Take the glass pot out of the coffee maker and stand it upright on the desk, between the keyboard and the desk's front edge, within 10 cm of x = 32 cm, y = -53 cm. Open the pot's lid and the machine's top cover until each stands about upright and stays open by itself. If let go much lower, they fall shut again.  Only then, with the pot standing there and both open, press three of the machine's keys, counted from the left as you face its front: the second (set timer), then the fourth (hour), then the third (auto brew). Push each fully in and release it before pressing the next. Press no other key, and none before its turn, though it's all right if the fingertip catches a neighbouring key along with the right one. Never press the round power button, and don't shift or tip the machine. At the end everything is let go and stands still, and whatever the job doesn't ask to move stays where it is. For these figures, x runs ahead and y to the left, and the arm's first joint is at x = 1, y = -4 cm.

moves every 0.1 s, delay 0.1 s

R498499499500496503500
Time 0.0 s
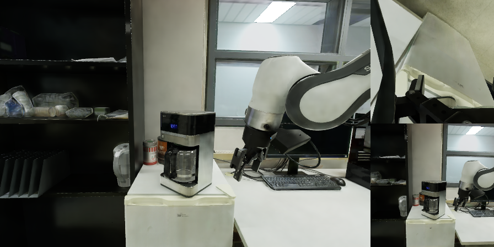C508 R548561374490597522420506440087e645455296

R496497498501491507500
R493495496501484513492
R493494494501478518492
R493491493501475522488
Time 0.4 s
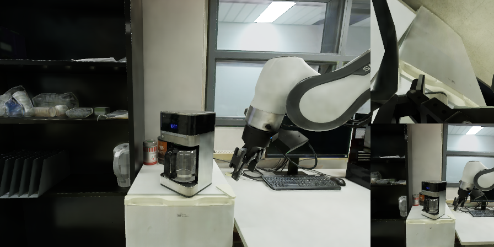C508 R544561374478596520428498430079e647455297

R492489493501473524495
R489488493500473525489
R486489494500473526494
R483490497499476525485
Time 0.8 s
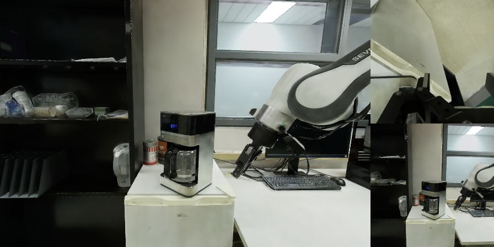C508 R540558373451587509452481414069e652455301

R485492499500482520490
R479491502499482521492
R467489509498483523489
R468490510498486520490
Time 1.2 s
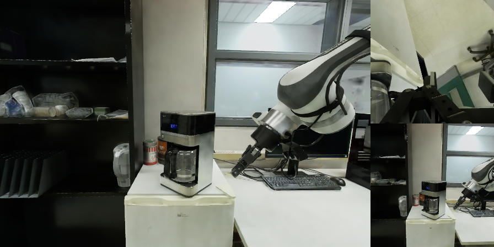C508 R535557372433574496473470408057e654456309

R458491519499486522492
R444496533503494522492
R429501547507501522491
R425513560515511516489
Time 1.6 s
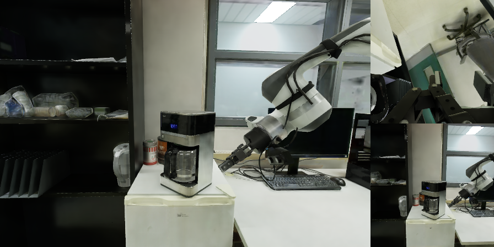C508 R523554378417555490487463408040e643457314

R424524564521518509500
R431530560523522502495
R438532557523524497500
R450527548520522494500
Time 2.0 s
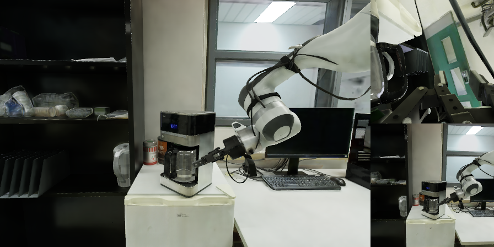C508 R505560394413546518470479407034e618462313

R459522542518520493500
R470515534514515493500
R478509529511512494500
R487503522508508496500
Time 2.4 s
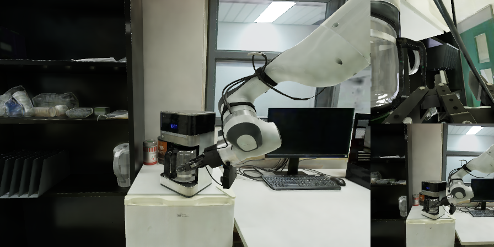C508 R495567402421547538454493412034e602470311

R493498516506505497500
R497497511504503498500
R499495508503502499500
R500495506503502499500
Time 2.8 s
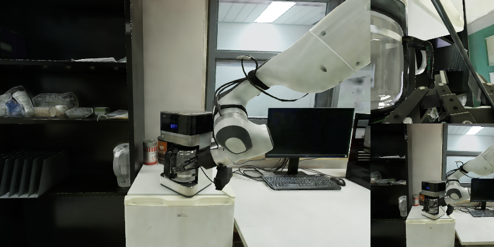C508 R493568405422547542451496413034e597473310

R501496505503501499500
R500497503
hold
hold
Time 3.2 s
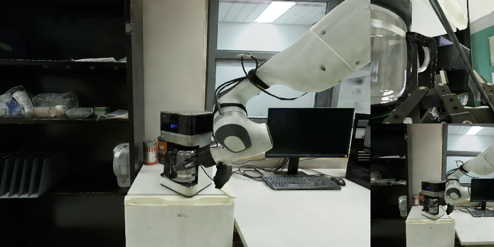C508 R493566407423547544450498413034e597473309

hold
hold
hold
hold
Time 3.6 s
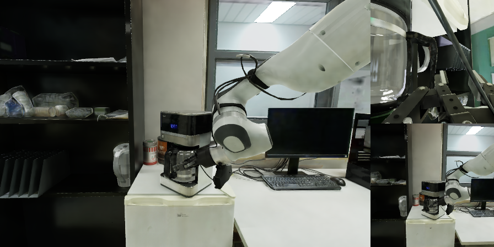C508 R493566407423547544450499413034e596474309

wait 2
R498501507499501501500
R495501514500503502500
R491504522500504502500
R488507528499505503500
R484510531499505503500
R481512532499506503500
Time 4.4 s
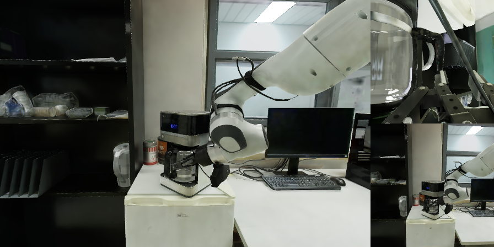C508 R491566413424545547447499415034e592477310

R478514529499506503500e469533505
R476516527498505503500
R476517523498505502500
R476517521498505502500
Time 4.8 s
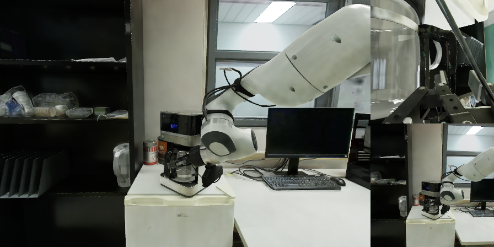C508 R485569419425543551443498418034e586484311

R479515518499505502500e475534502
R481513516499504502500e478532500
R487510512498503501500
R493507508498502501500
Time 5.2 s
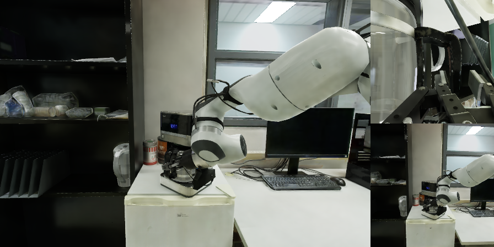C508 R479573423426542553441498419034e580491312

R497504505
R500501505
R501501504
R501501503
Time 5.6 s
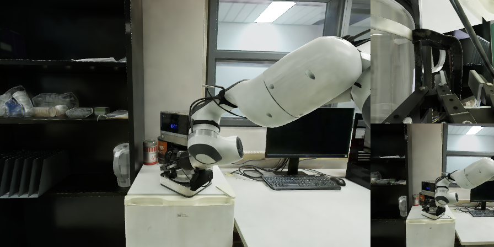C508 R478573424426542553440497420034e579494312

R501502502
R501503501
R500502501
hold
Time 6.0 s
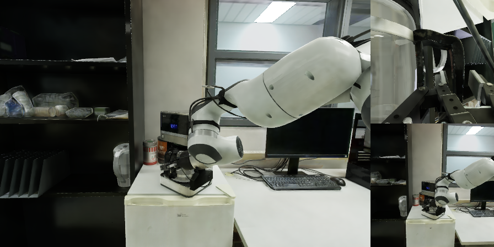C508 R479574424427542553440496420034e578494312

hold
hold
hold
hold
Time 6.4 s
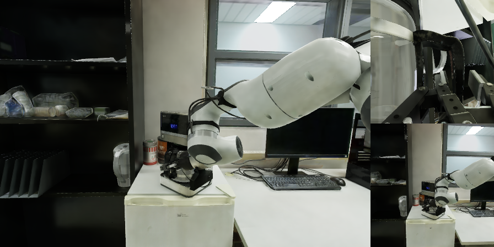C508 R478574424427542553440496420034e578495312

R501500500500500500466
R500500500500500500466
R500500499500500500468
R500500499500500500478
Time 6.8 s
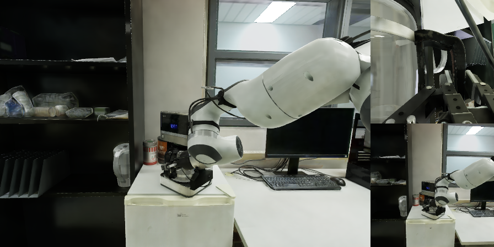C508 R479574424427542553440496420012e578495312

R500500499500500500488
R500500499500500500489
R500500499500500500489
R500500499500500500489
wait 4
R498498496
R495495492500499500490
R492495486500497500490
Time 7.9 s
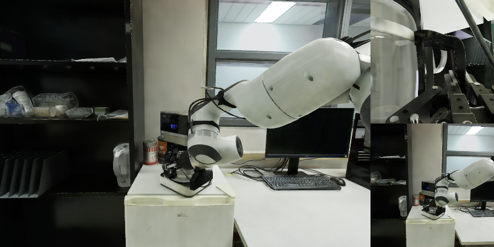C508 R478574424427543553440496420011e578495312

R489494480501496500490
R486494470501493500490e502494483
R483494461501490500490e503491480
R482494446500482500490
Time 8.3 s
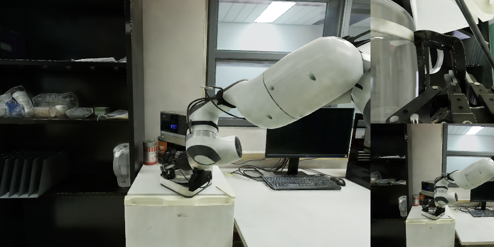C508 R475574419426543551442497419011e578494310

R484493436499476501490
R493492435498471502490
R501490437497469503490
R508488446497472503490
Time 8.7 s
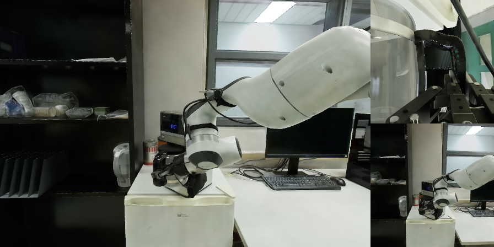C508 R469575404416544533464500407011e580491307

R512487454496475504490
R512486464497480504490
R511486472497484504490
R509487479497489504490
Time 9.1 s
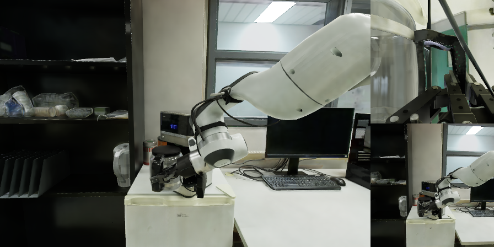C508 R471575395412545515482498402011e584485307

R507488484498492504490
R505488486498494504490
R504489488498495504490
R503488489498496504490
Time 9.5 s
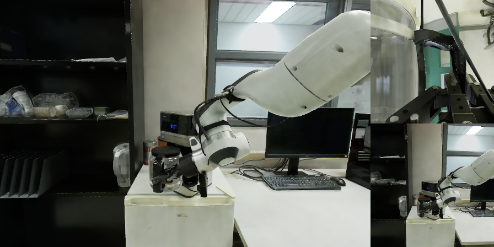C508 R472574394412545512486498401011e586484308

R503488489498496504490
R504489491499497503490
R503491495500498502490
R502493499
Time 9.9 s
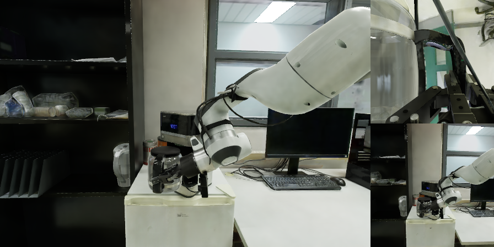C508 R472573391410543508489495401011e587482308

R501495501
R500497503
R499499503
R498500503
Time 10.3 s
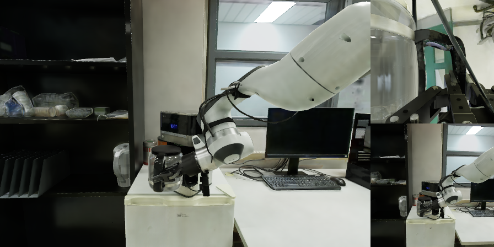C508 R473571391410542508489496401011e589481308

R498501502
R498501502
R499501492500496500490
R501500481500493500490
R510499459500485500490
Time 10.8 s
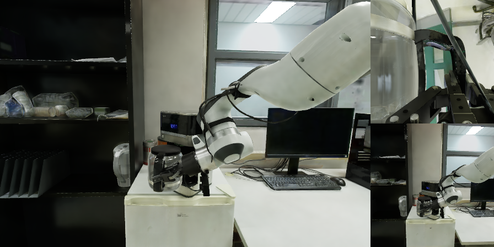C508 R473571389410542505492496400011e589480308

R520498440500478500490
R539496429499474500490
R555494425499472501490
R573492434498474501490
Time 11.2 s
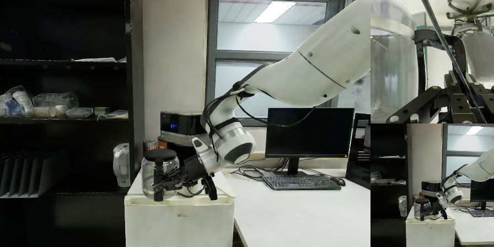C508 R479573372412544483518497402011e595475309

R585491444498475502490e562460514
R594490459498479502490e565463517
R597489468497481503490
R597488485497487503490
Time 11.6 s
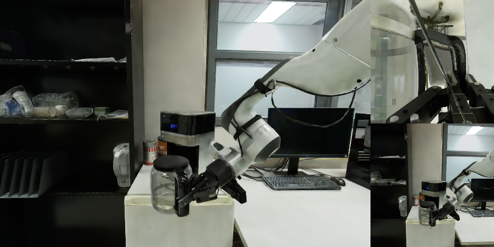C508 R504574358420545460544497410011e609466313

R596488498497492503490
R591489515497499503490
R587490527497504503490
R582492537497507503490
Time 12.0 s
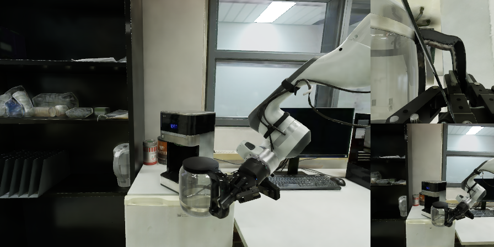C508 R532573361424545454550497414011e624460317

R579493542497509503490
R577495546498511502490
R575497549498512502490
R573499551498513502490
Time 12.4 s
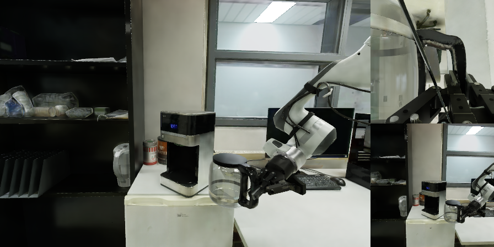C508 R557574374419544461543497410011e634459321

R572501553498515502490
R572508556498520500490e500505516
R572514559498524499490e496506518
R569519558498529499490
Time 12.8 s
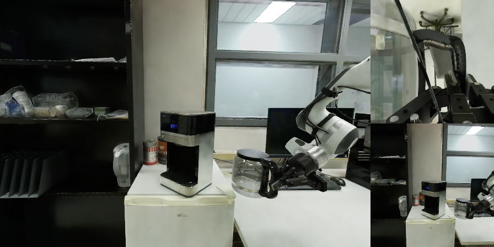C508 R580575389413542475526497403011e638459324

R564521557498533500490
R557524554498536500490
R554528552499538500490
R554531552499539499490
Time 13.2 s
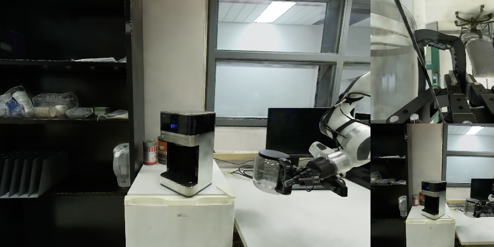C508 R597580403408540505493496400011e638460328

R556533551499539498490
R560535551499539498490e480514526
R563537552499539497490e477518531
R567541553498537497490
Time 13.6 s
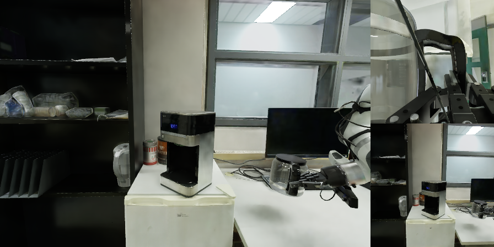C508 R612588416416539538457496410011e634463334

R570544552498535497490
R572547551498528497490
R573547551499521498490
R574540538499513498490
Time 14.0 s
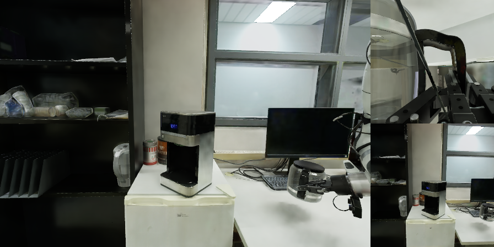C508 R630598428432540561431495427011e630471345

R576536525499508498490
R572530510499505499490
R567526501499504500490
R556526496
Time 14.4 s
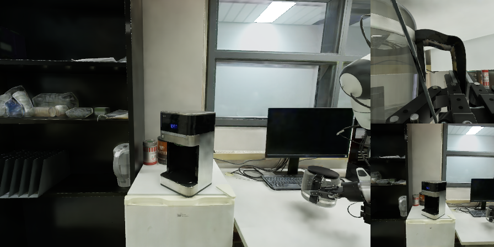C508 R650607431437540566427496432011e630481359

R547527495e507541535
R533528499e502540531
R522530501
R514528504
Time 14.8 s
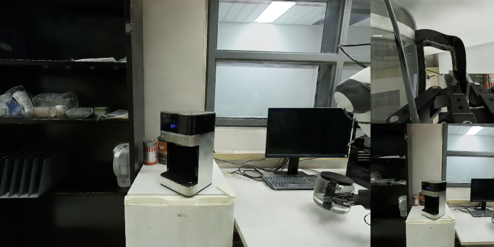C508 R660613429437540567426495433011e634489366

R510524506
R511516508e492525513
R512509508e492519510
R512505507
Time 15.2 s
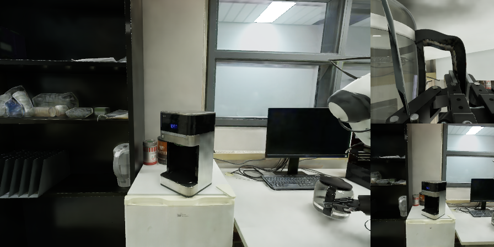C508 R660618429435541565428494431011e633495370

R512503506500503498490
R512503506500503498490
R512503506500503498490
R510503504
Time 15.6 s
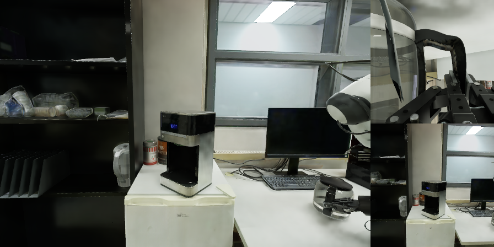C508 R661618430437540566427495432011e633496370

R506502503
R502501501
R500500501
hold
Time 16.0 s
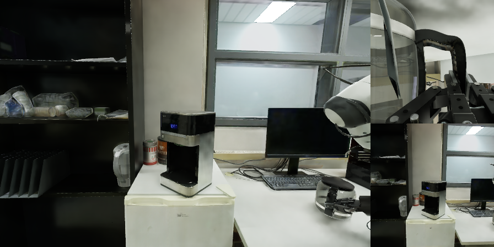C508 R663619430438542566426496433011e632498371

hold
hold
hold
hold
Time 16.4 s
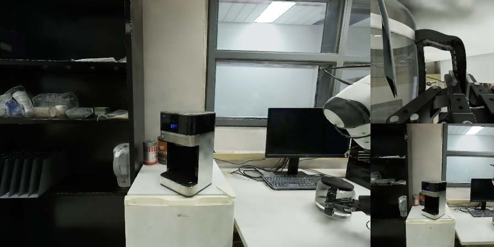C508 R663619430438542566426496433011e631498371

R500503499
R500506499
R500507499
R500510499e495514506
R500513499e493518507
R500514498
R500516498
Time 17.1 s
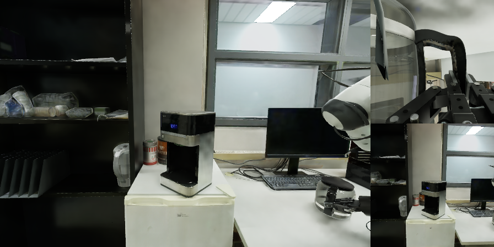C508 R663619431438540567426496433011e630500372

R501518497
R500500500500500500490
hold
hold
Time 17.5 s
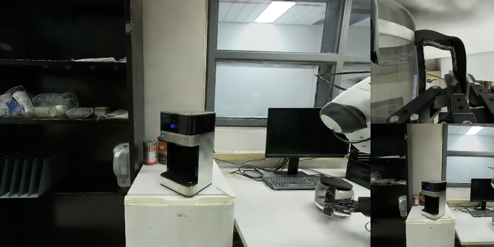C508 R663619431437539568426496433011e630501373

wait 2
R500500500500500500523
R500501500500500500523
R500501500500500500522
R499503498499500500514
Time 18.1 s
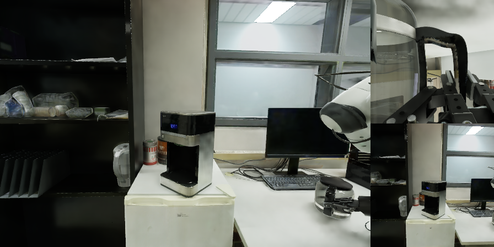C508 R663618432437538568426497433029e630501373

R498504497
R498505497
R498505497
R499504497
R499504497
R499504497
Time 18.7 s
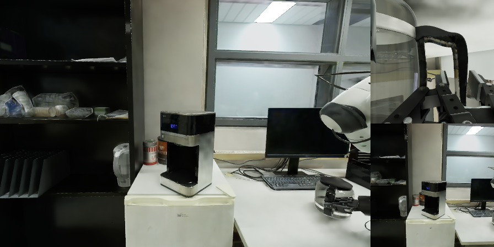C508 R663619432437538568426497433033e630501373

R500503498
R501503499
R506499494500501499500
R511495489501501498500
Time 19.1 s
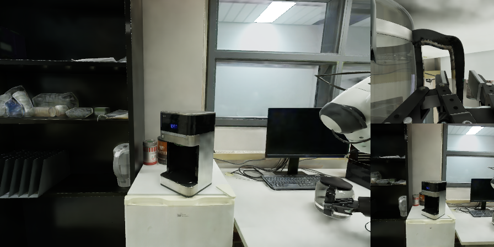C508 R662619431437539568426496433033e630501373

R520489481502502497500
R527482475503503496500e500495498
R531471475501510495505e491482488
R530462477499515495505
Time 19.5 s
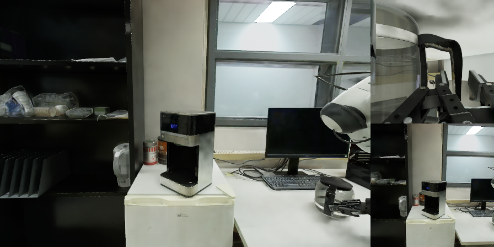C508 R670618425442541570422498437035e628499371

R524458486496522495511
R520456496494527495508
R515453505494531496514
R511451510495533498508
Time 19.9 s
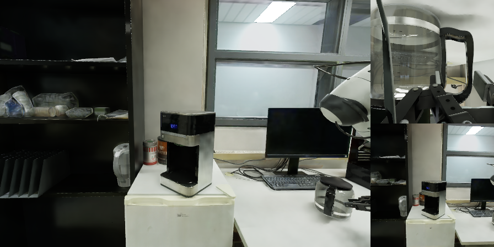C508 R680608423463551578410501457048e620491362

R510452513497534500514
R511455514499534501508
R512467516499532501515
R513478518499529501508
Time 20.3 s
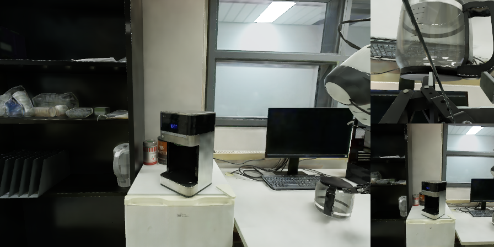C508 R684597427493555583401503490064e610480346

R511489522499524502512
R509494528499520501506
R507497528499515501516
R505499525499511500511
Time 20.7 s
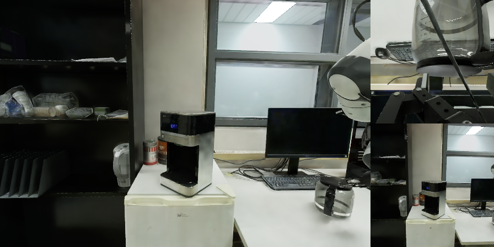C508 R686595432511557581401501512078e606479340

R506499519500507499509
R507498514501504499500
R508498510
R507497508
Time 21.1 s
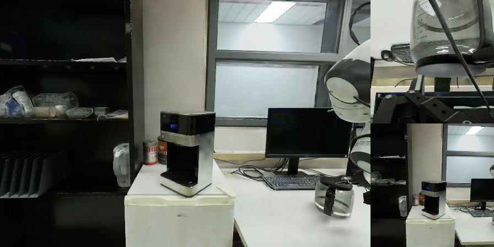C508 R686596434515558580401501517088e605480341

R506497508
R505497509
R504497507
R502498505
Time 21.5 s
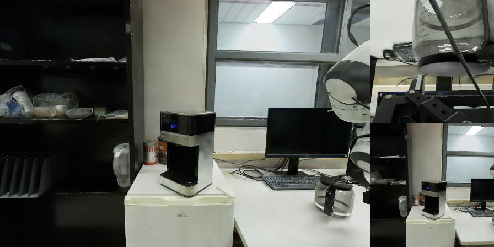C508 R687595436515557581402501518088e605480342

R501499502
hold
hold
hold
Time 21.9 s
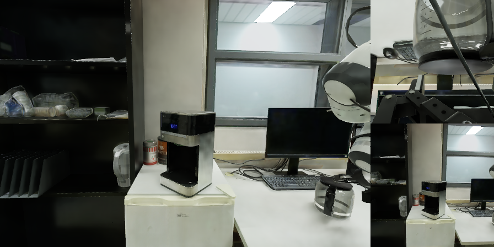C508 R688595437516557580402502518088e605481343

hold
R499506498
R498510497
R497514496
R498511497
R498509498e489513504
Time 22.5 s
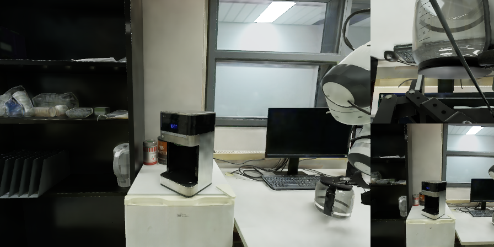C508 R687598436517558580402501520088e604482343

R499508499e489513504
R498508499
R498507499
R497508499
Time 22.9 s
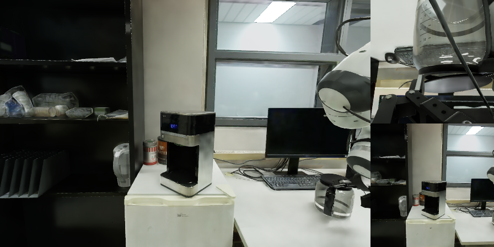C508 R687600435518558580402503520088e602485344

R497509498
R497508498e491511503
R498506498e492509502
R498506498
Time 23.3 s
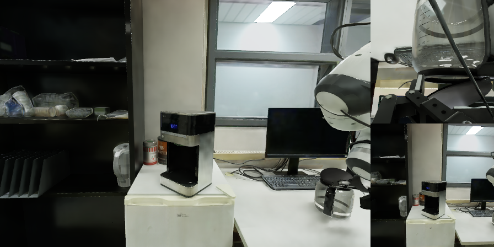C508 R687601436518557580402502520088e601486345

R498506497
R498506497
R497506497
R497506497
R497506497
R497506498499495500500
R497506500499491500500
R496506502499485500500
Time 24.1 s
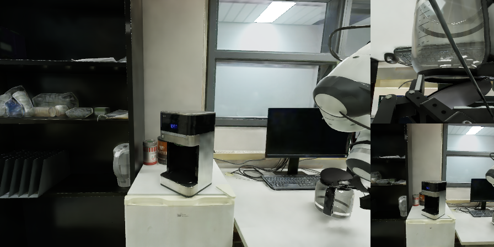C508 R686601436516557581402502518088e601487346

R496505503499480499500
R497505502499480499500
R497503501499481497500
R497499500499485497500
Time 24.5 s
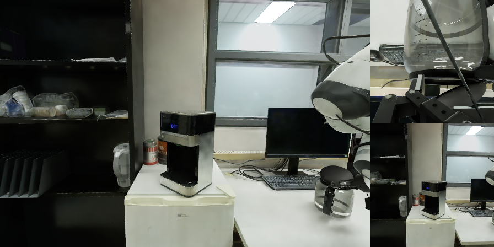C508 R686602438504557582400503502088e602488349

R497495499500489496500
R496490496503491497500
R494485493507492499500e508487494
R490477490513492501500e513481491
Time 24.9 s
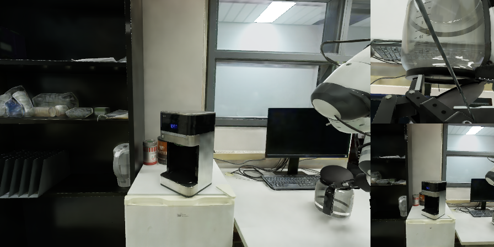C508 R685601439499556583400506495088e604488350

R487470486518492503500
R484467484521492505500
R482466483521493505500
R482471484517495505500e535462485
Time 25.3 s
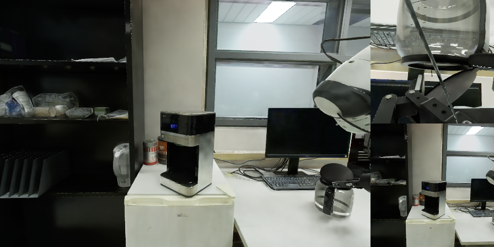C508 R683595437492544590401505489088e606486349

R484476486513496504500e537461484
R484479488511497504500
R486481491509498504500
R486483490508498504500
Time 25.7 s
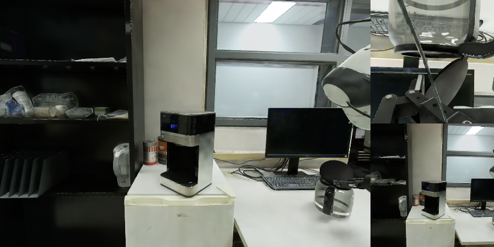C508 R681592434490537592401504488088e611481348

R486484490508497503500e529473485
R486485490508497503500e528474485
R488486491507497503500
R490488492506498503500
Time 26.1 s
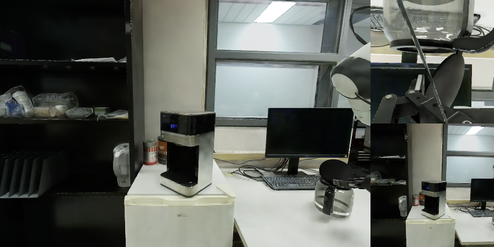C508 R679591433489534594401503488088e614477346

R491490493505498502500
R491491494504497502500
R491492494504497501500
R492492494503497501500
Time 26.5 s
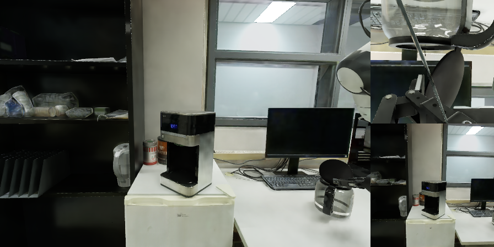C508 R678590433489532594401503488088e617475345

R493493494503498501500
R496494495
R497496497
R499498499
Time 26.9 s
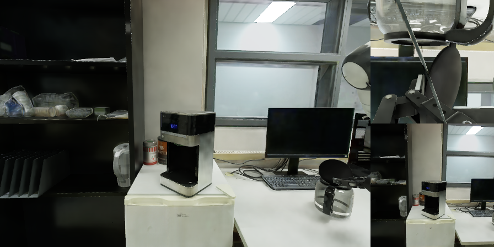C508 R677588432487529595401502486088e619473344

hold
hold
hold
R500502501
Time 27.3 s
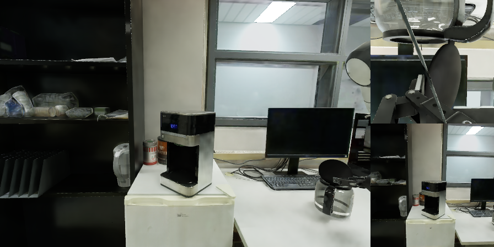C508 R677588431487529595401502486088e620472343

R500502501
R500502501
R500502501
R500502501
R500502501
R500502501
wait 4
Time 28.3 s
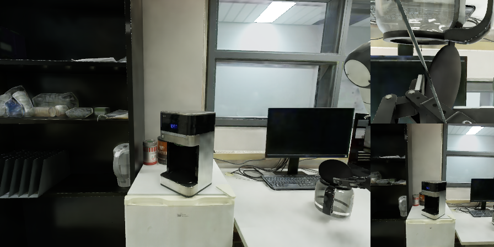C508 R677588431487529595401503486088e619473343

hold
hold
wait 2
R504500491
R508499482499500502500
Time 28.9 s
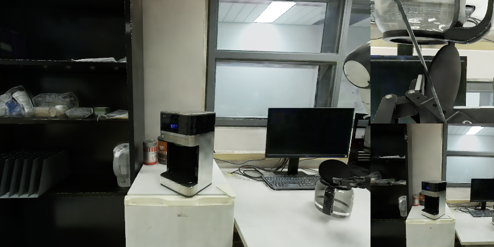C508 R677588432487529595401503486088e619473343

R506496469499498502494
R503493458500497503494
R488488460500491502477
R472485466499486502482
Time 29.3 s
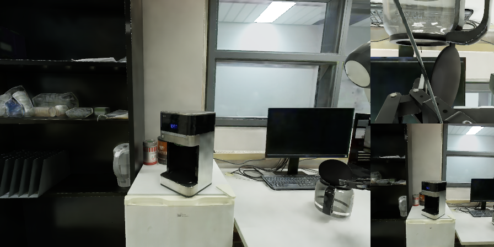C508 R679587423484531594402502483079e618472341

R449489482496489502474
R432495494492493503484
R420505510486498504488
R418510522482501504500
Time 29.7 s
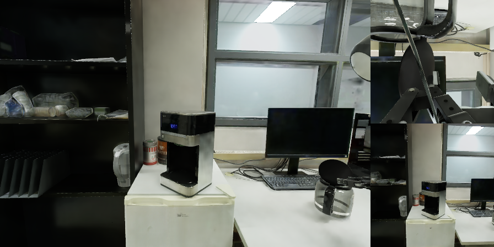C508 R662585422474536589404498473052e611470330

R421511530480503504494
R426509537479504504500e490498474
R426506534477503505494e502495486
R423504529476502506500
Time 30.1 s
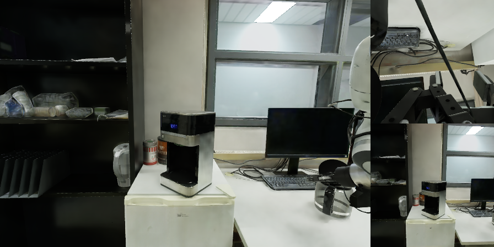C508 R636589431473554580404488475046e603470317

R419497516475498507492
R417490507474495508500
R417481499474492509494
R417474494474491510500
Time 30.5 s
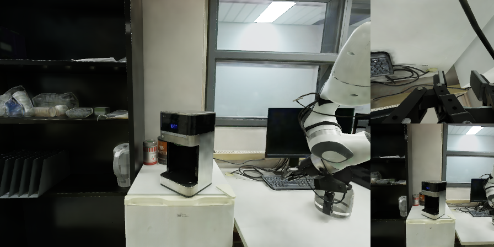C508 R609590433466572560406476475038e607468315

R417466489476490511495
R418461486477489511500
R420458482480489510495
R420457478482489510500
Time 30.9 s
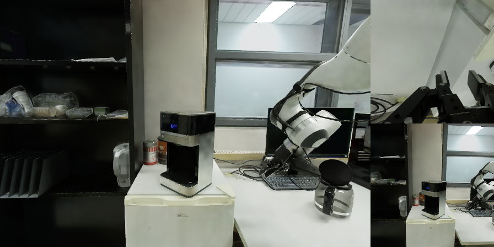C508 R583582430455582535411463472032e618462316

R420459473484490509495
R422460470486491507500e529492502
R426459468490494505494e532492503
R427457467494496504500
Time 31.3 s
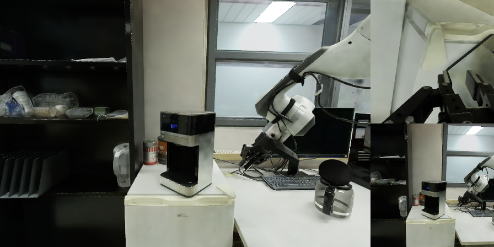C508 R557571421448583519416455470027e625459315

R429452464498500503494
R432448464501502502500
R433444461502504501494
R434441460503506502500
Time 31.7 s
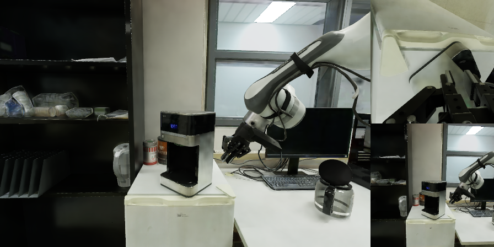C508 R535559409451586518414458470021e631458315

R436438464505508501495
R439438468507509499500
R440444478512513494500
R440451485515516489500
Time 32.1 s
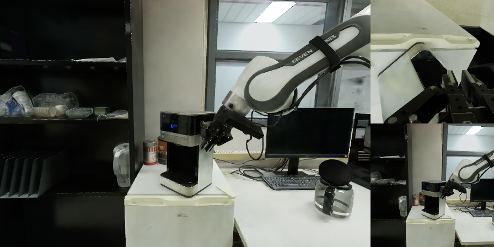C508 R513542396454585527412460474015e633457314

R446462498520519485500
R449470509525520483500
R454477519529520482500
R457479524531520482500
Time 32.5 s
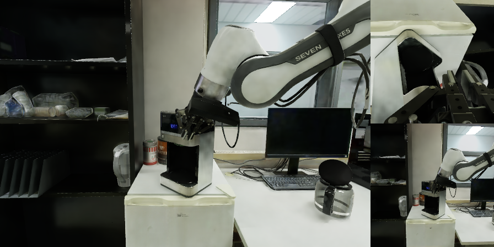C508 R498533391473583549404478483015e621460309

R462479534533520485500e420538476
R466477542535521487500e421546480
R473478550534520490485
R477480555533519492485
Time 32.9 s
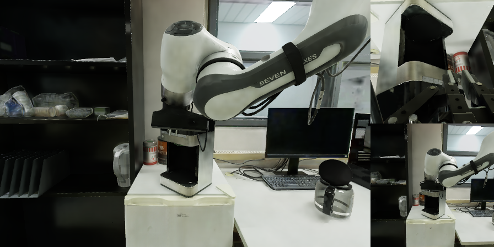C508 R489530398495566575400495498013e601470302

R483482555529516493487
R488482552526514494500
R493482543521511495500
R495482534517509497500
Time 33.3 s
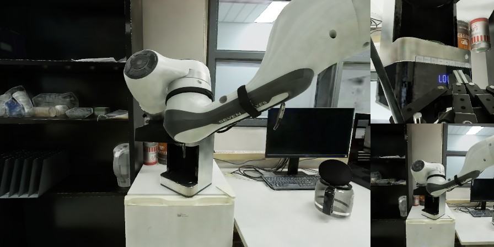C508 R485529410510547588401500512000e586483300

R498482522511506498500
R500482515507504499500
R501483510505502499500
R503484508504502499500
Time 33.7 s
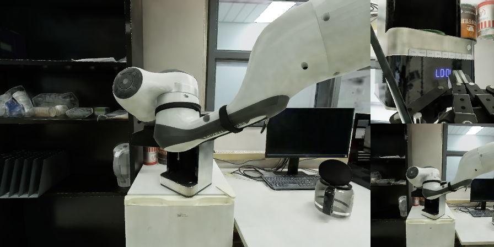C508 R483529414514540591401500515000e581489301

R504486507503502499500
R505487507503502499500
R504490506
R503494505
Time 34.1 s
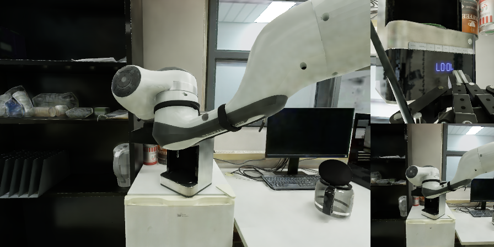C508 R484526415515538591401500517000e581489302

R501498502
hold
hold
hold
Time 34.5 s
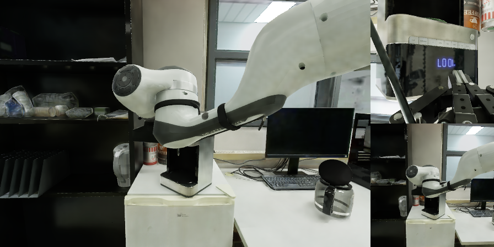C508 R484525416516537591401500517000e581489302

hold
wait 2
R509491508
R518483517499501500500
R521484520
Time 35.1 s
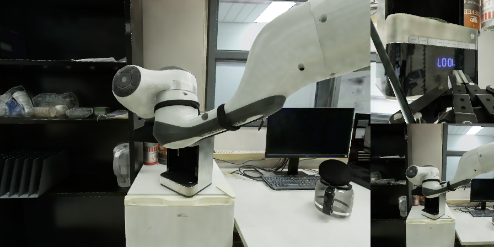C508 R485523418517536592402500518000e581489302

R520489518
R516496513497498499500
R511502506497497499500
R508505503497497500500
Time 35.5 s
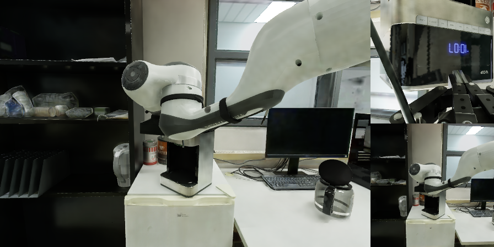C508 R490519423519535592402500521000e582488304

R507505503496496500500
R506505503496496500500
R507504504496496501500
R507504505496496501500
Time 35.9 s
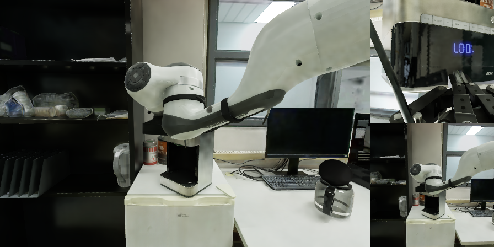C508 R491520425520535592402500521000e582487304

R506504504497496501500
R505504503497496501500
R503504501497496501500
R503504500496497501500
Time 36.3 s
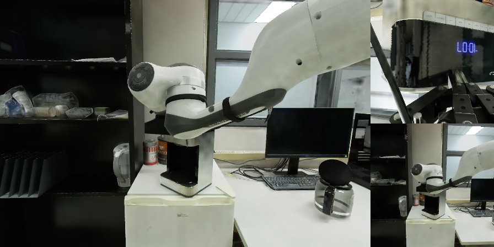C508 R492520426519535592402501520000e583487304

R503504500496497501500
R503504500496497501500
R503504500497497501500
R504504499497498500500
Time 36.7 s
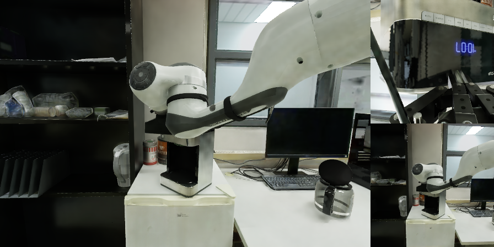C508 R492520426517536592402499518000e584486304

R504504499
R504503499
R504503500
R503502501
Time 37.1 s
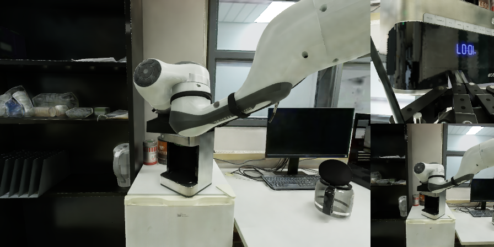C508 R492520425515538591401500517000e585484304

R502501501
R502500501
R502500501
R502500501
R502497502
R502494502
R502490502
R503486502502501500500
R503482503
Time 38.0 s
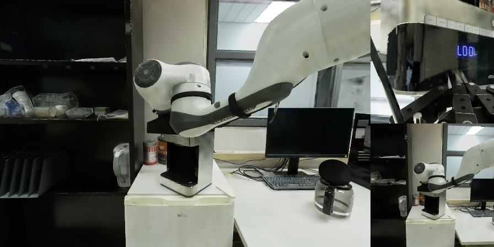C508 R493521425515538591401500517000e585484304

R503478504503501499500
R504473505504501499500
R505470506505501499500
R506467507506502499500
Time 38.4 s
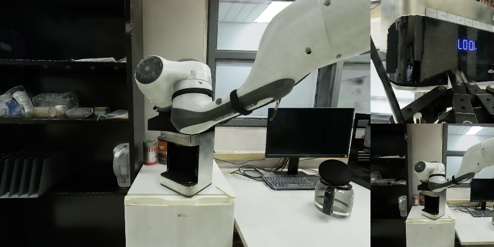C508 R493517426515537592401500516000e586483304

R507465508507502499500
R507463509507502499500
R506463509508501499500
R503462507508500499500
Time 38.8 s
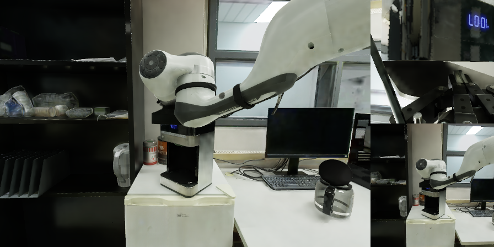C508 R497510430517533593402501518000e588481305

R502461506508500499500
R504460508508499499500
R507459513508499499500
R513459520508499499500
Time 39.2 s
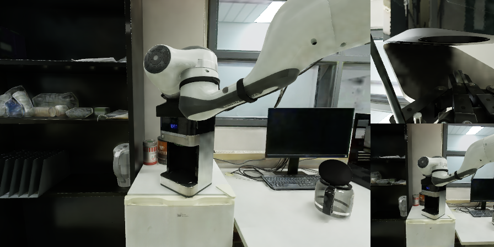C508 R500501433518526595402501518000e589480305

R517461526507499499500
R522466533507499500500
R523470536506498500500
R524477538505497500500
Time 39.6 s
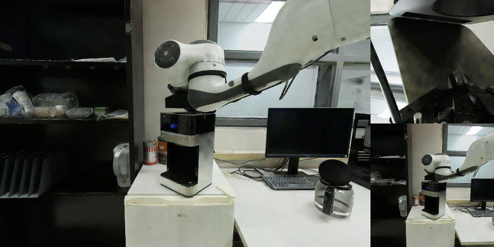C508 R509492443520520596402501521000e591478307

R524482538505497500500
R523489537504496501500
R521494535503496502500
R516499529502496502500
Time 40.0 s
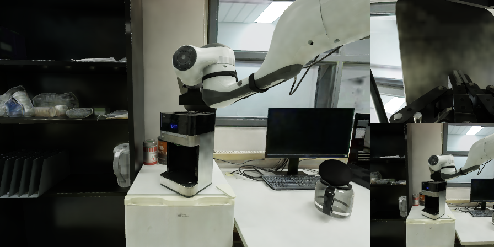C508 R520489456521517596402503520000e593476311

R511501524502497503500
R504500516502497503500
R498498510502497503500e502500506
R492495503502497503500
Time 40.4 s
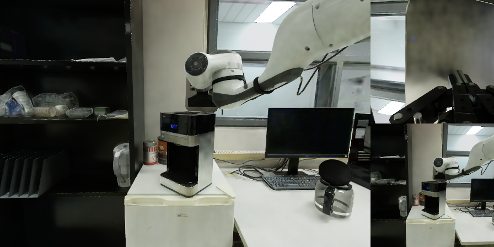C508 R527491463521517596402503521000e594476314

R488494499502496503500
R485494497502496503500
R485494496502496503500
R485494496501496504500
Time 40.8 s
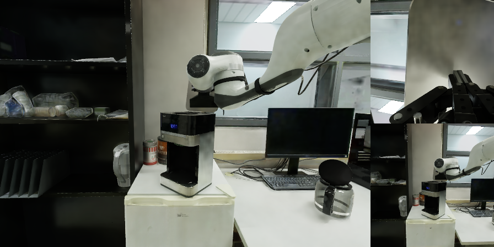C508 R528491464521516596402504521000e595476315

R485494496501496504500
R488494497501497503500
R492494498
R495495499
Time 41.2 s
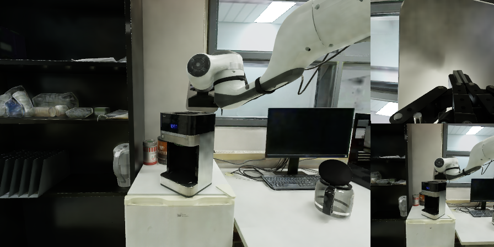C508 R525491463518517597402501518000e595475315

R497496500
R498498500
hold
hold
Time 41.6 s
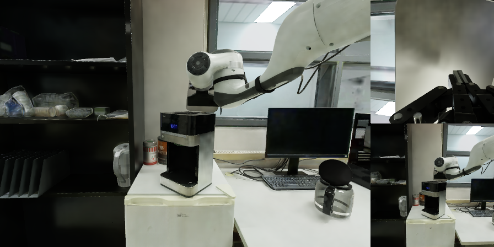C508 R524490463517517597401500517000e595475315

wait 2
R494500494
R488500486
R474501470499501500500
R464501456498502500500
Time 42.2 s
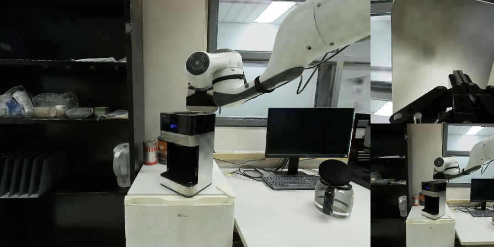C508 R521490460515517597401500515000e595476313

R454503445497503500500
R449505439495503500500
R445509440494503499500
R443512444493503498500
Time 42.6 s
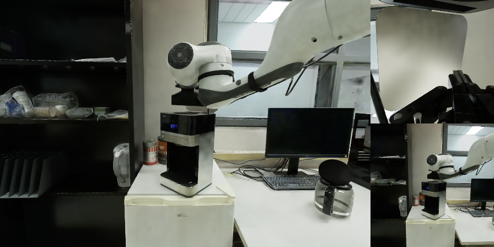C508 R504490442514520597401498515000e592478309

R443522451493503498500
R442531456493502498500
R445546466493502498500
R449558474493502498500
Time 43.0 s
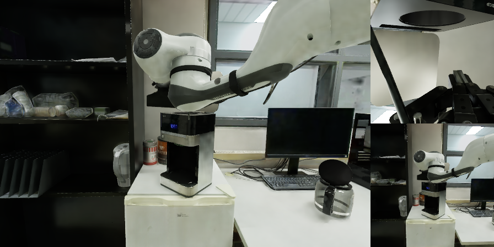C508 R487497426513527595401498514000e585485307

R461571491493501498500
R471580504493501498500
R481579514494501498500
R484575518495501499500
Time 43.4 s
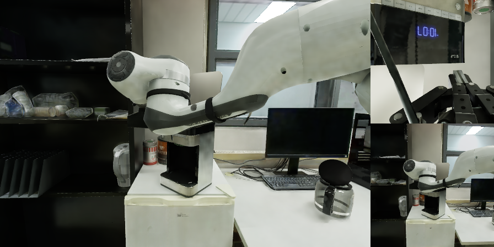C508 R477519423514533593401500514000e577497310

R485564516496500500500
R485555513496500501500
R487541509497499502500
R488531506497499502500
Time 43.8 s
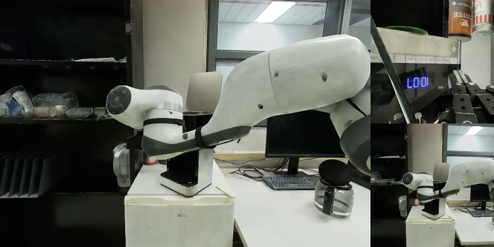C508 R474536428514536592401501515000e573505314

R491520504
R494513502
R495509500
R496508500
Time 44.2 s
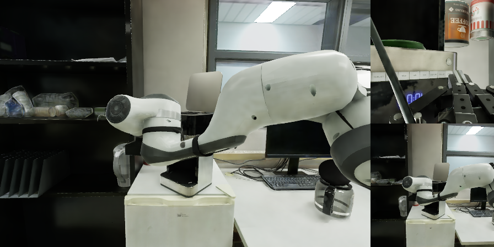C508 R473539429513536592401501514000e572508316

R496509500
R497510500
R497508500
R498506500
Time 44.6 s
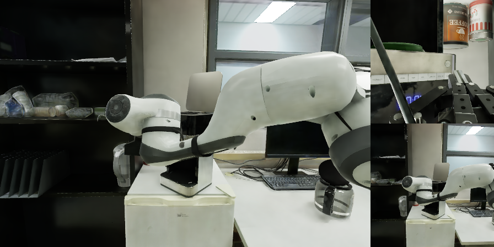C508 R472540429513538592401500514000e572509316

R499502500
R499500500
hold
hold
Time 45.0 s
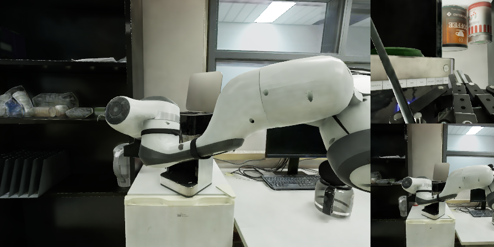C508 R471541429513538592401499514000e572510317

hold
hold
hold
hold
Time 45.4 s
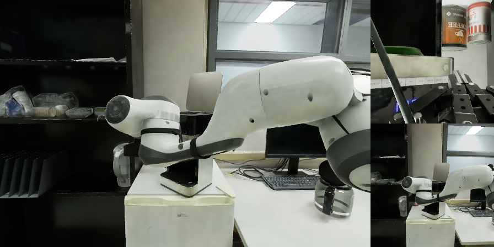C508 R471541429513538592401500514000e572510317

R505500509
R507500516
R507500517
R508500516
R508500513
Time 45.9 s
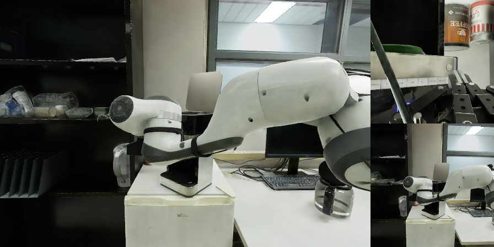C508 R474541433513538592401500514000e572510319

R507500508
R507500506
R509500505
R508500504
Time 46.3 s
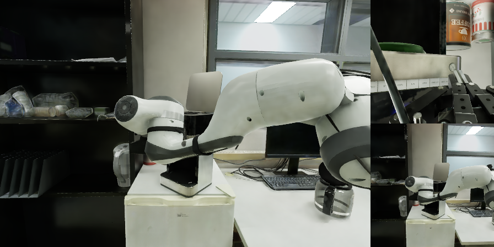C508 R474541436513538592401500514000e573510320

R509499504
R510498505
R511498506
R512498506
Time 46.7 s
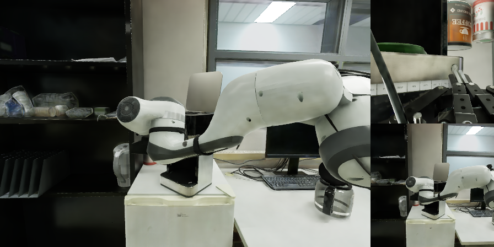C508 R475541438513538592401500514000e573510320

R512498504
R510497502
R509497500
R509497499
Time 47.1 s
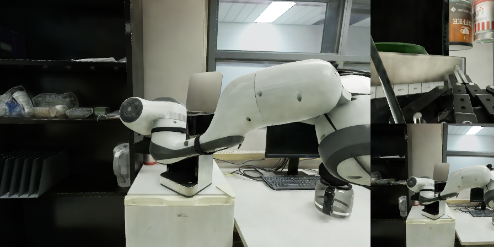C508 R476541439512538592401500513000e573509321

R509497499
R509497499
R510498499
R510500500
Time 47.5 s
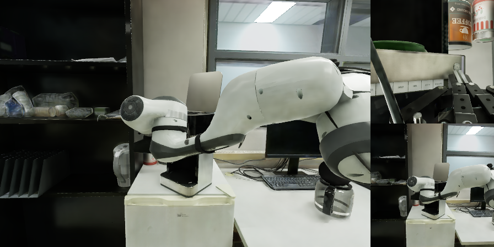C508 R476540439512538592401499513000e573508320

R508502500
R507504501
R505504502
R504503503
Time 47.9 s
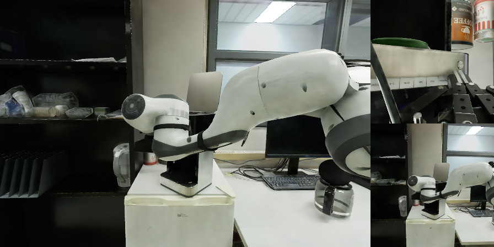C508 R477540438512538592401500513000e574506319

R503502504
R503502504
R503501504
R504501506
R505501507
R505501507
R505501507
R505501507
R505501507
R505501507
R505501507
R505501507
R505501507
R508501509
R510501512
R510501512
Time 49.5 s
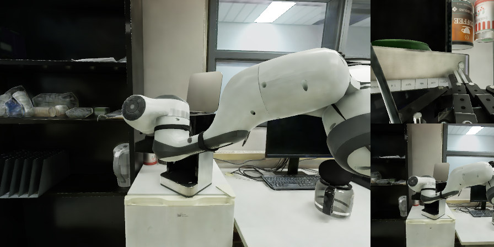C508 R477540438511538592401500512000e574505318

R510502512
R509502511
R508503510
R508504509
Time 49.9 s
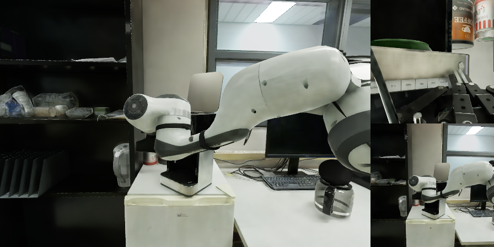C508 R478540438511538592401500512000e574505318

R508504509
R508504509
R508504509
R508504509
R506504507
R504504504
R501504502
R499504499
R495503496
R492503492500503499500
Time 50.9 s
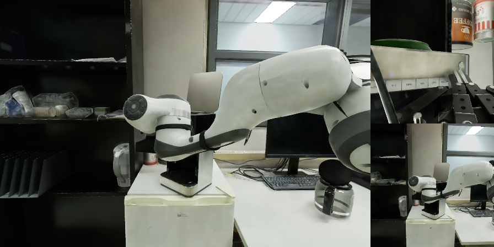C508 R478540437511538592401500512000e574505318

R490502489
R488502485
R493503480
R498503477
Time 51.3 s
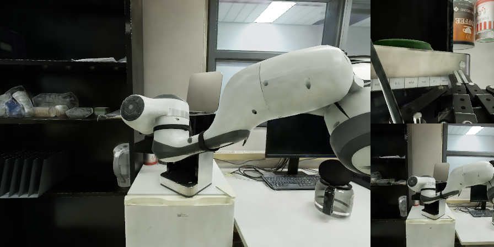C508 R477540435513538592401501513000e574504316

R506503478
R513500481
R511498485
R508497492
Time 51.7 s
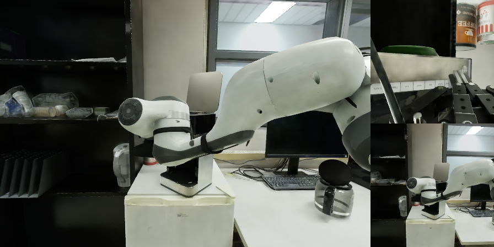C508 R481541431515537592401502515000e575502313

R504497498
R501497502
R499497503
R498497503
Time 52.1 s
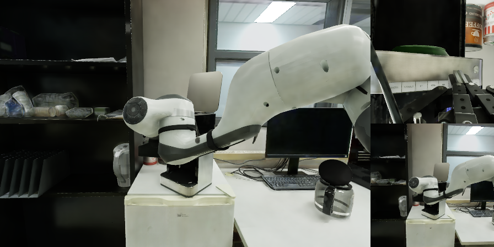C508 R484542432516538591401502516000e576498311

R497497503
R498496504
R500496506
R500496506
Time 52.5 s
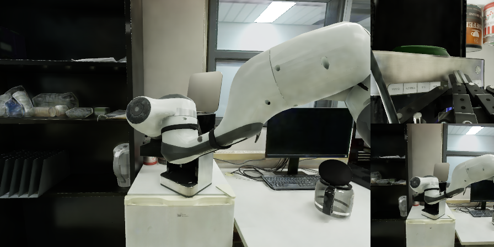C508 R484542432514539591401502515000e577497311

R500496506
R500496506
R500496506
R500496506
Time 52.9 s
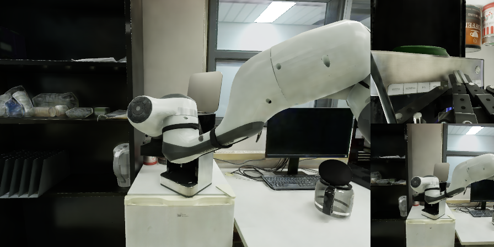C508 R484542432514539591401501514000e577497311

R500496506
R500496506
R500496506
R500496506
R499496507
R498496508
R497496509
R496496509
R496496509
R496496509
R496496509
R496496509
R496496509
R496496509
R496496509
R496496509
R494496510
R492497511
R491497512
R490497513
R490497512
R490497512
R491498511
R491498511
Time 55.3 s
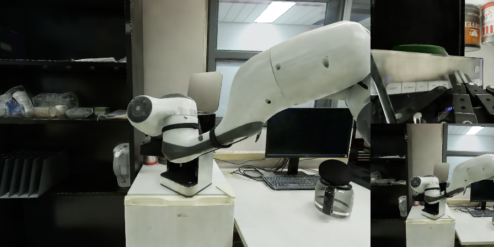C508 R484541432513539591401501514000e577497311

R492499511
R492499511
R492499511
R492499511
R495499506
R498499501
R496499496
R493499491
R490499489
R486498487
R484498490
R483498494
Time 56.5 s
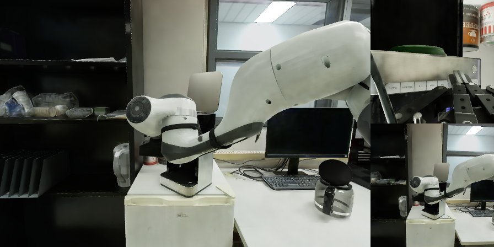C508 R483541431513539591401501514000e576498311

R481498497
R481499498
R481501501
R481503503
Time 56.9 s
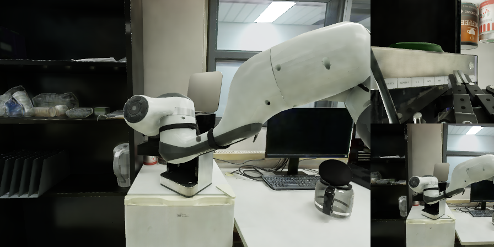C508 R482540431513537592401501514000e576499311

R482503504
R483504502
R485504499
R485504497
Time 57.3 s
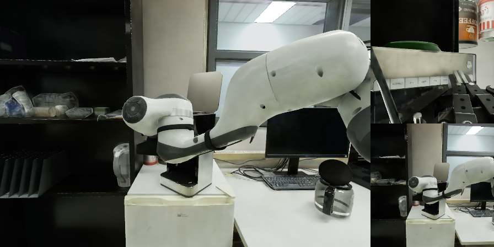C508 R481540433513537592401500514000e575501313

R486503495
R486503495
R487503495
R485500496
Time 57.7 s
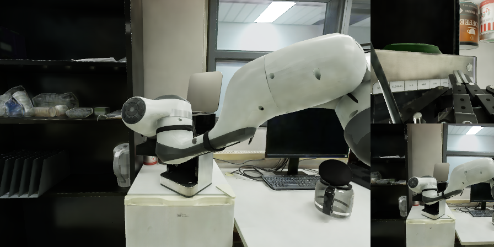C508 R481542433515538591401502516000e575502314

R484493496
R484487495502498503500
R487484495502498503500
R491486495501499502500
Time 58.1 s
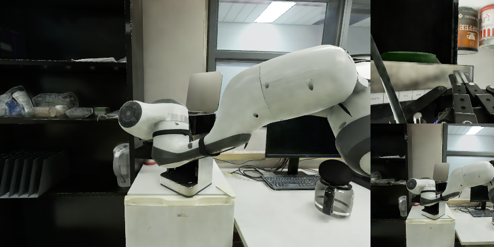C508 R478543433515538591401502515000e574505315

R496491497
R499497499
hold
R502502501
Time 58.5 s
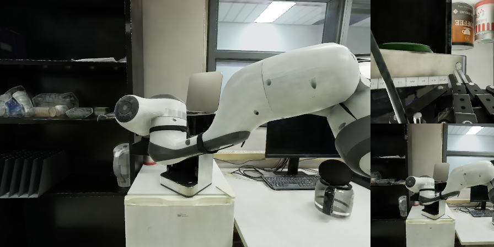C508 R477540432514538592401501515000e574505315

R502502500
R501502499
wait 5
R503500503
R505500505
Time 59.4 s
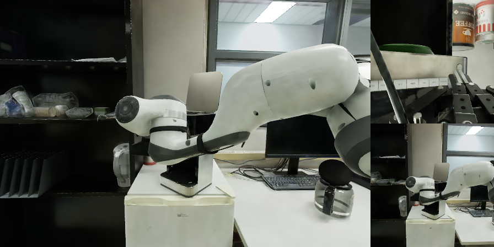C508 R477541432514538591401501515000e574505315

R506499507
R506498508
R506497509
R506496509
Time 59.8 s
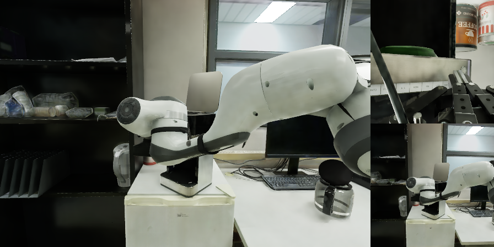C508 R479542434516538591401502516000e574505316

R506495509
R506494509
R505494507
R503494505
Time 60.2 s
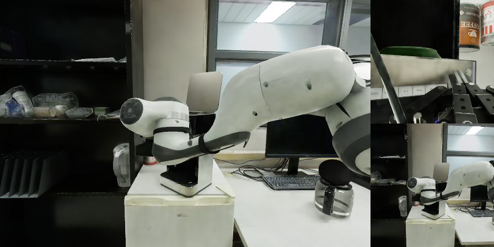C508 R480543435516538591401502516000e574505316

R503493505
R503493504
R503493504
R503493504
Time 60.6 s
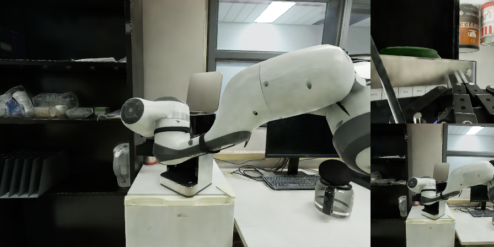C508 R480543435515539591401501516000e574504316

R503493504
R504493504
R504495503
R504496503
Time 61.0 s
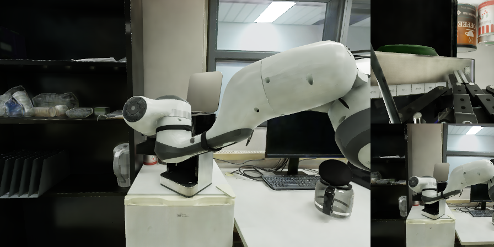C508 R480542436513539591401501514000e575503316

R504497503
R504498503
R504499503
R503499503
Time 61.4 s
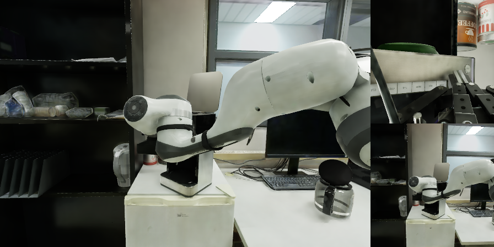C508 R480541436513539591401501514000e575502316

R503499502
R503499502
R498499497
R493499492
R487499483
R482500475
R478499465
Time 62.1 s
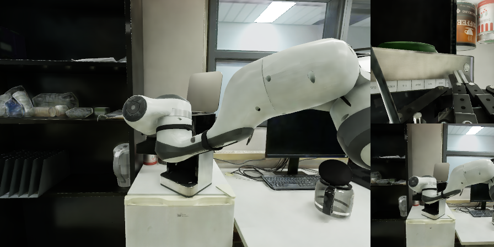C508 R479540434513538592401501514000e575502314

R475500457
R477501450500501501540
R481501447500501501540
R488500447499501501540
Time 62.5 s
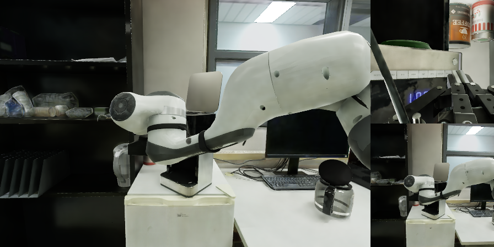C508 R474538423512537592401501513012e574502310

R495498449499502500540
R501497459499502500540
R504498467499502500540
R505500478499501500540
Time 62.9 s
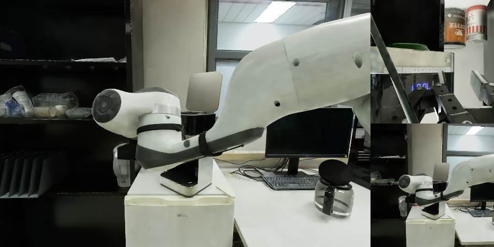C508 R472537411512537592401501513048e575500304

R504502485499501500539
R502504490499501500530
R499504491499501501522
R497504491499501501512
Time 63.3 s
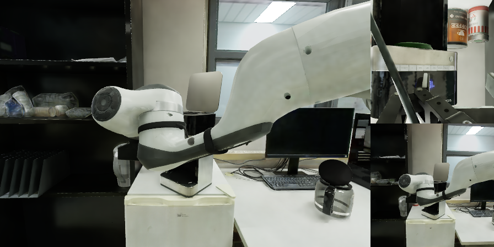C508 R474536410513537592401501514084e576498302

R496503490
R496503491
R498503493
R499503496
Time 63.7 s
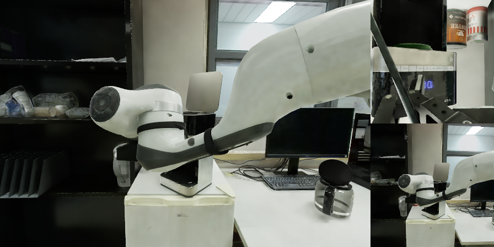C508 R474536408513537592401500514088e576498302

R499503498
hold
hold
R498500501
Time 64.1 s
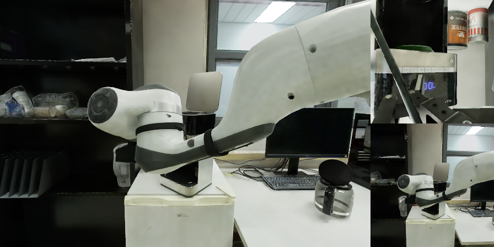C508 R474537407514537592401501514088e576498301

R498500502
R498500502
R498500502
R498500501
hold
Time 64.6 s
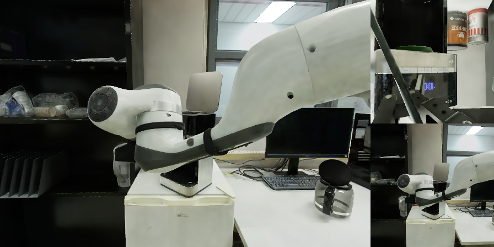C508 R474537407513538591401500515088e576498302

hold
hold
hold
hold
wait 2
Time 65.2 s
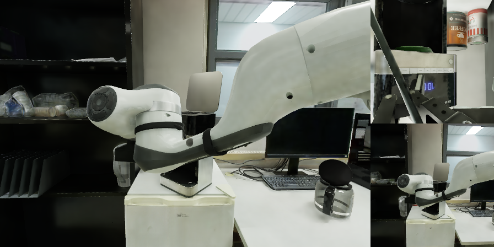C508 R473537407513538591401500515088e576498302

hold
hold
hold
hold
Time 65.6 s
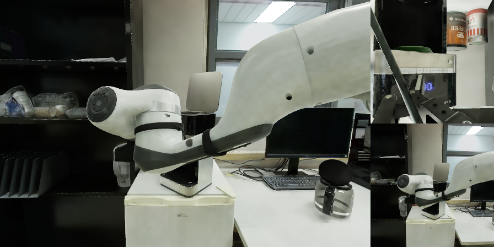C508 R473537407513538591401500514088e575498302

hold
hold
hold
hold
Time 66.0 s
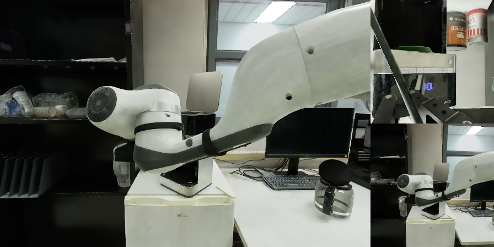C508 R473537407513538591401500514088e575498302

hold
hold
hold
hold
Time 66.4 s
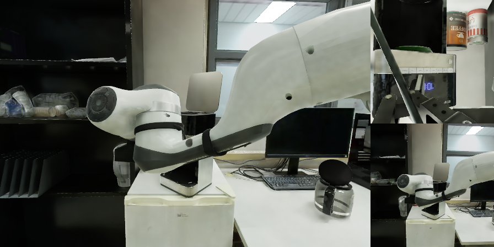C508 R473537407513538591401500514088e575498302

hold
hold
hold
hold
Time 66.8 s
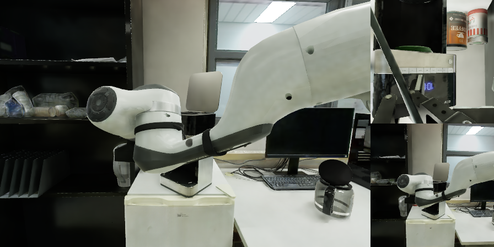C508 R473537407513538591401500514088e575498302

done
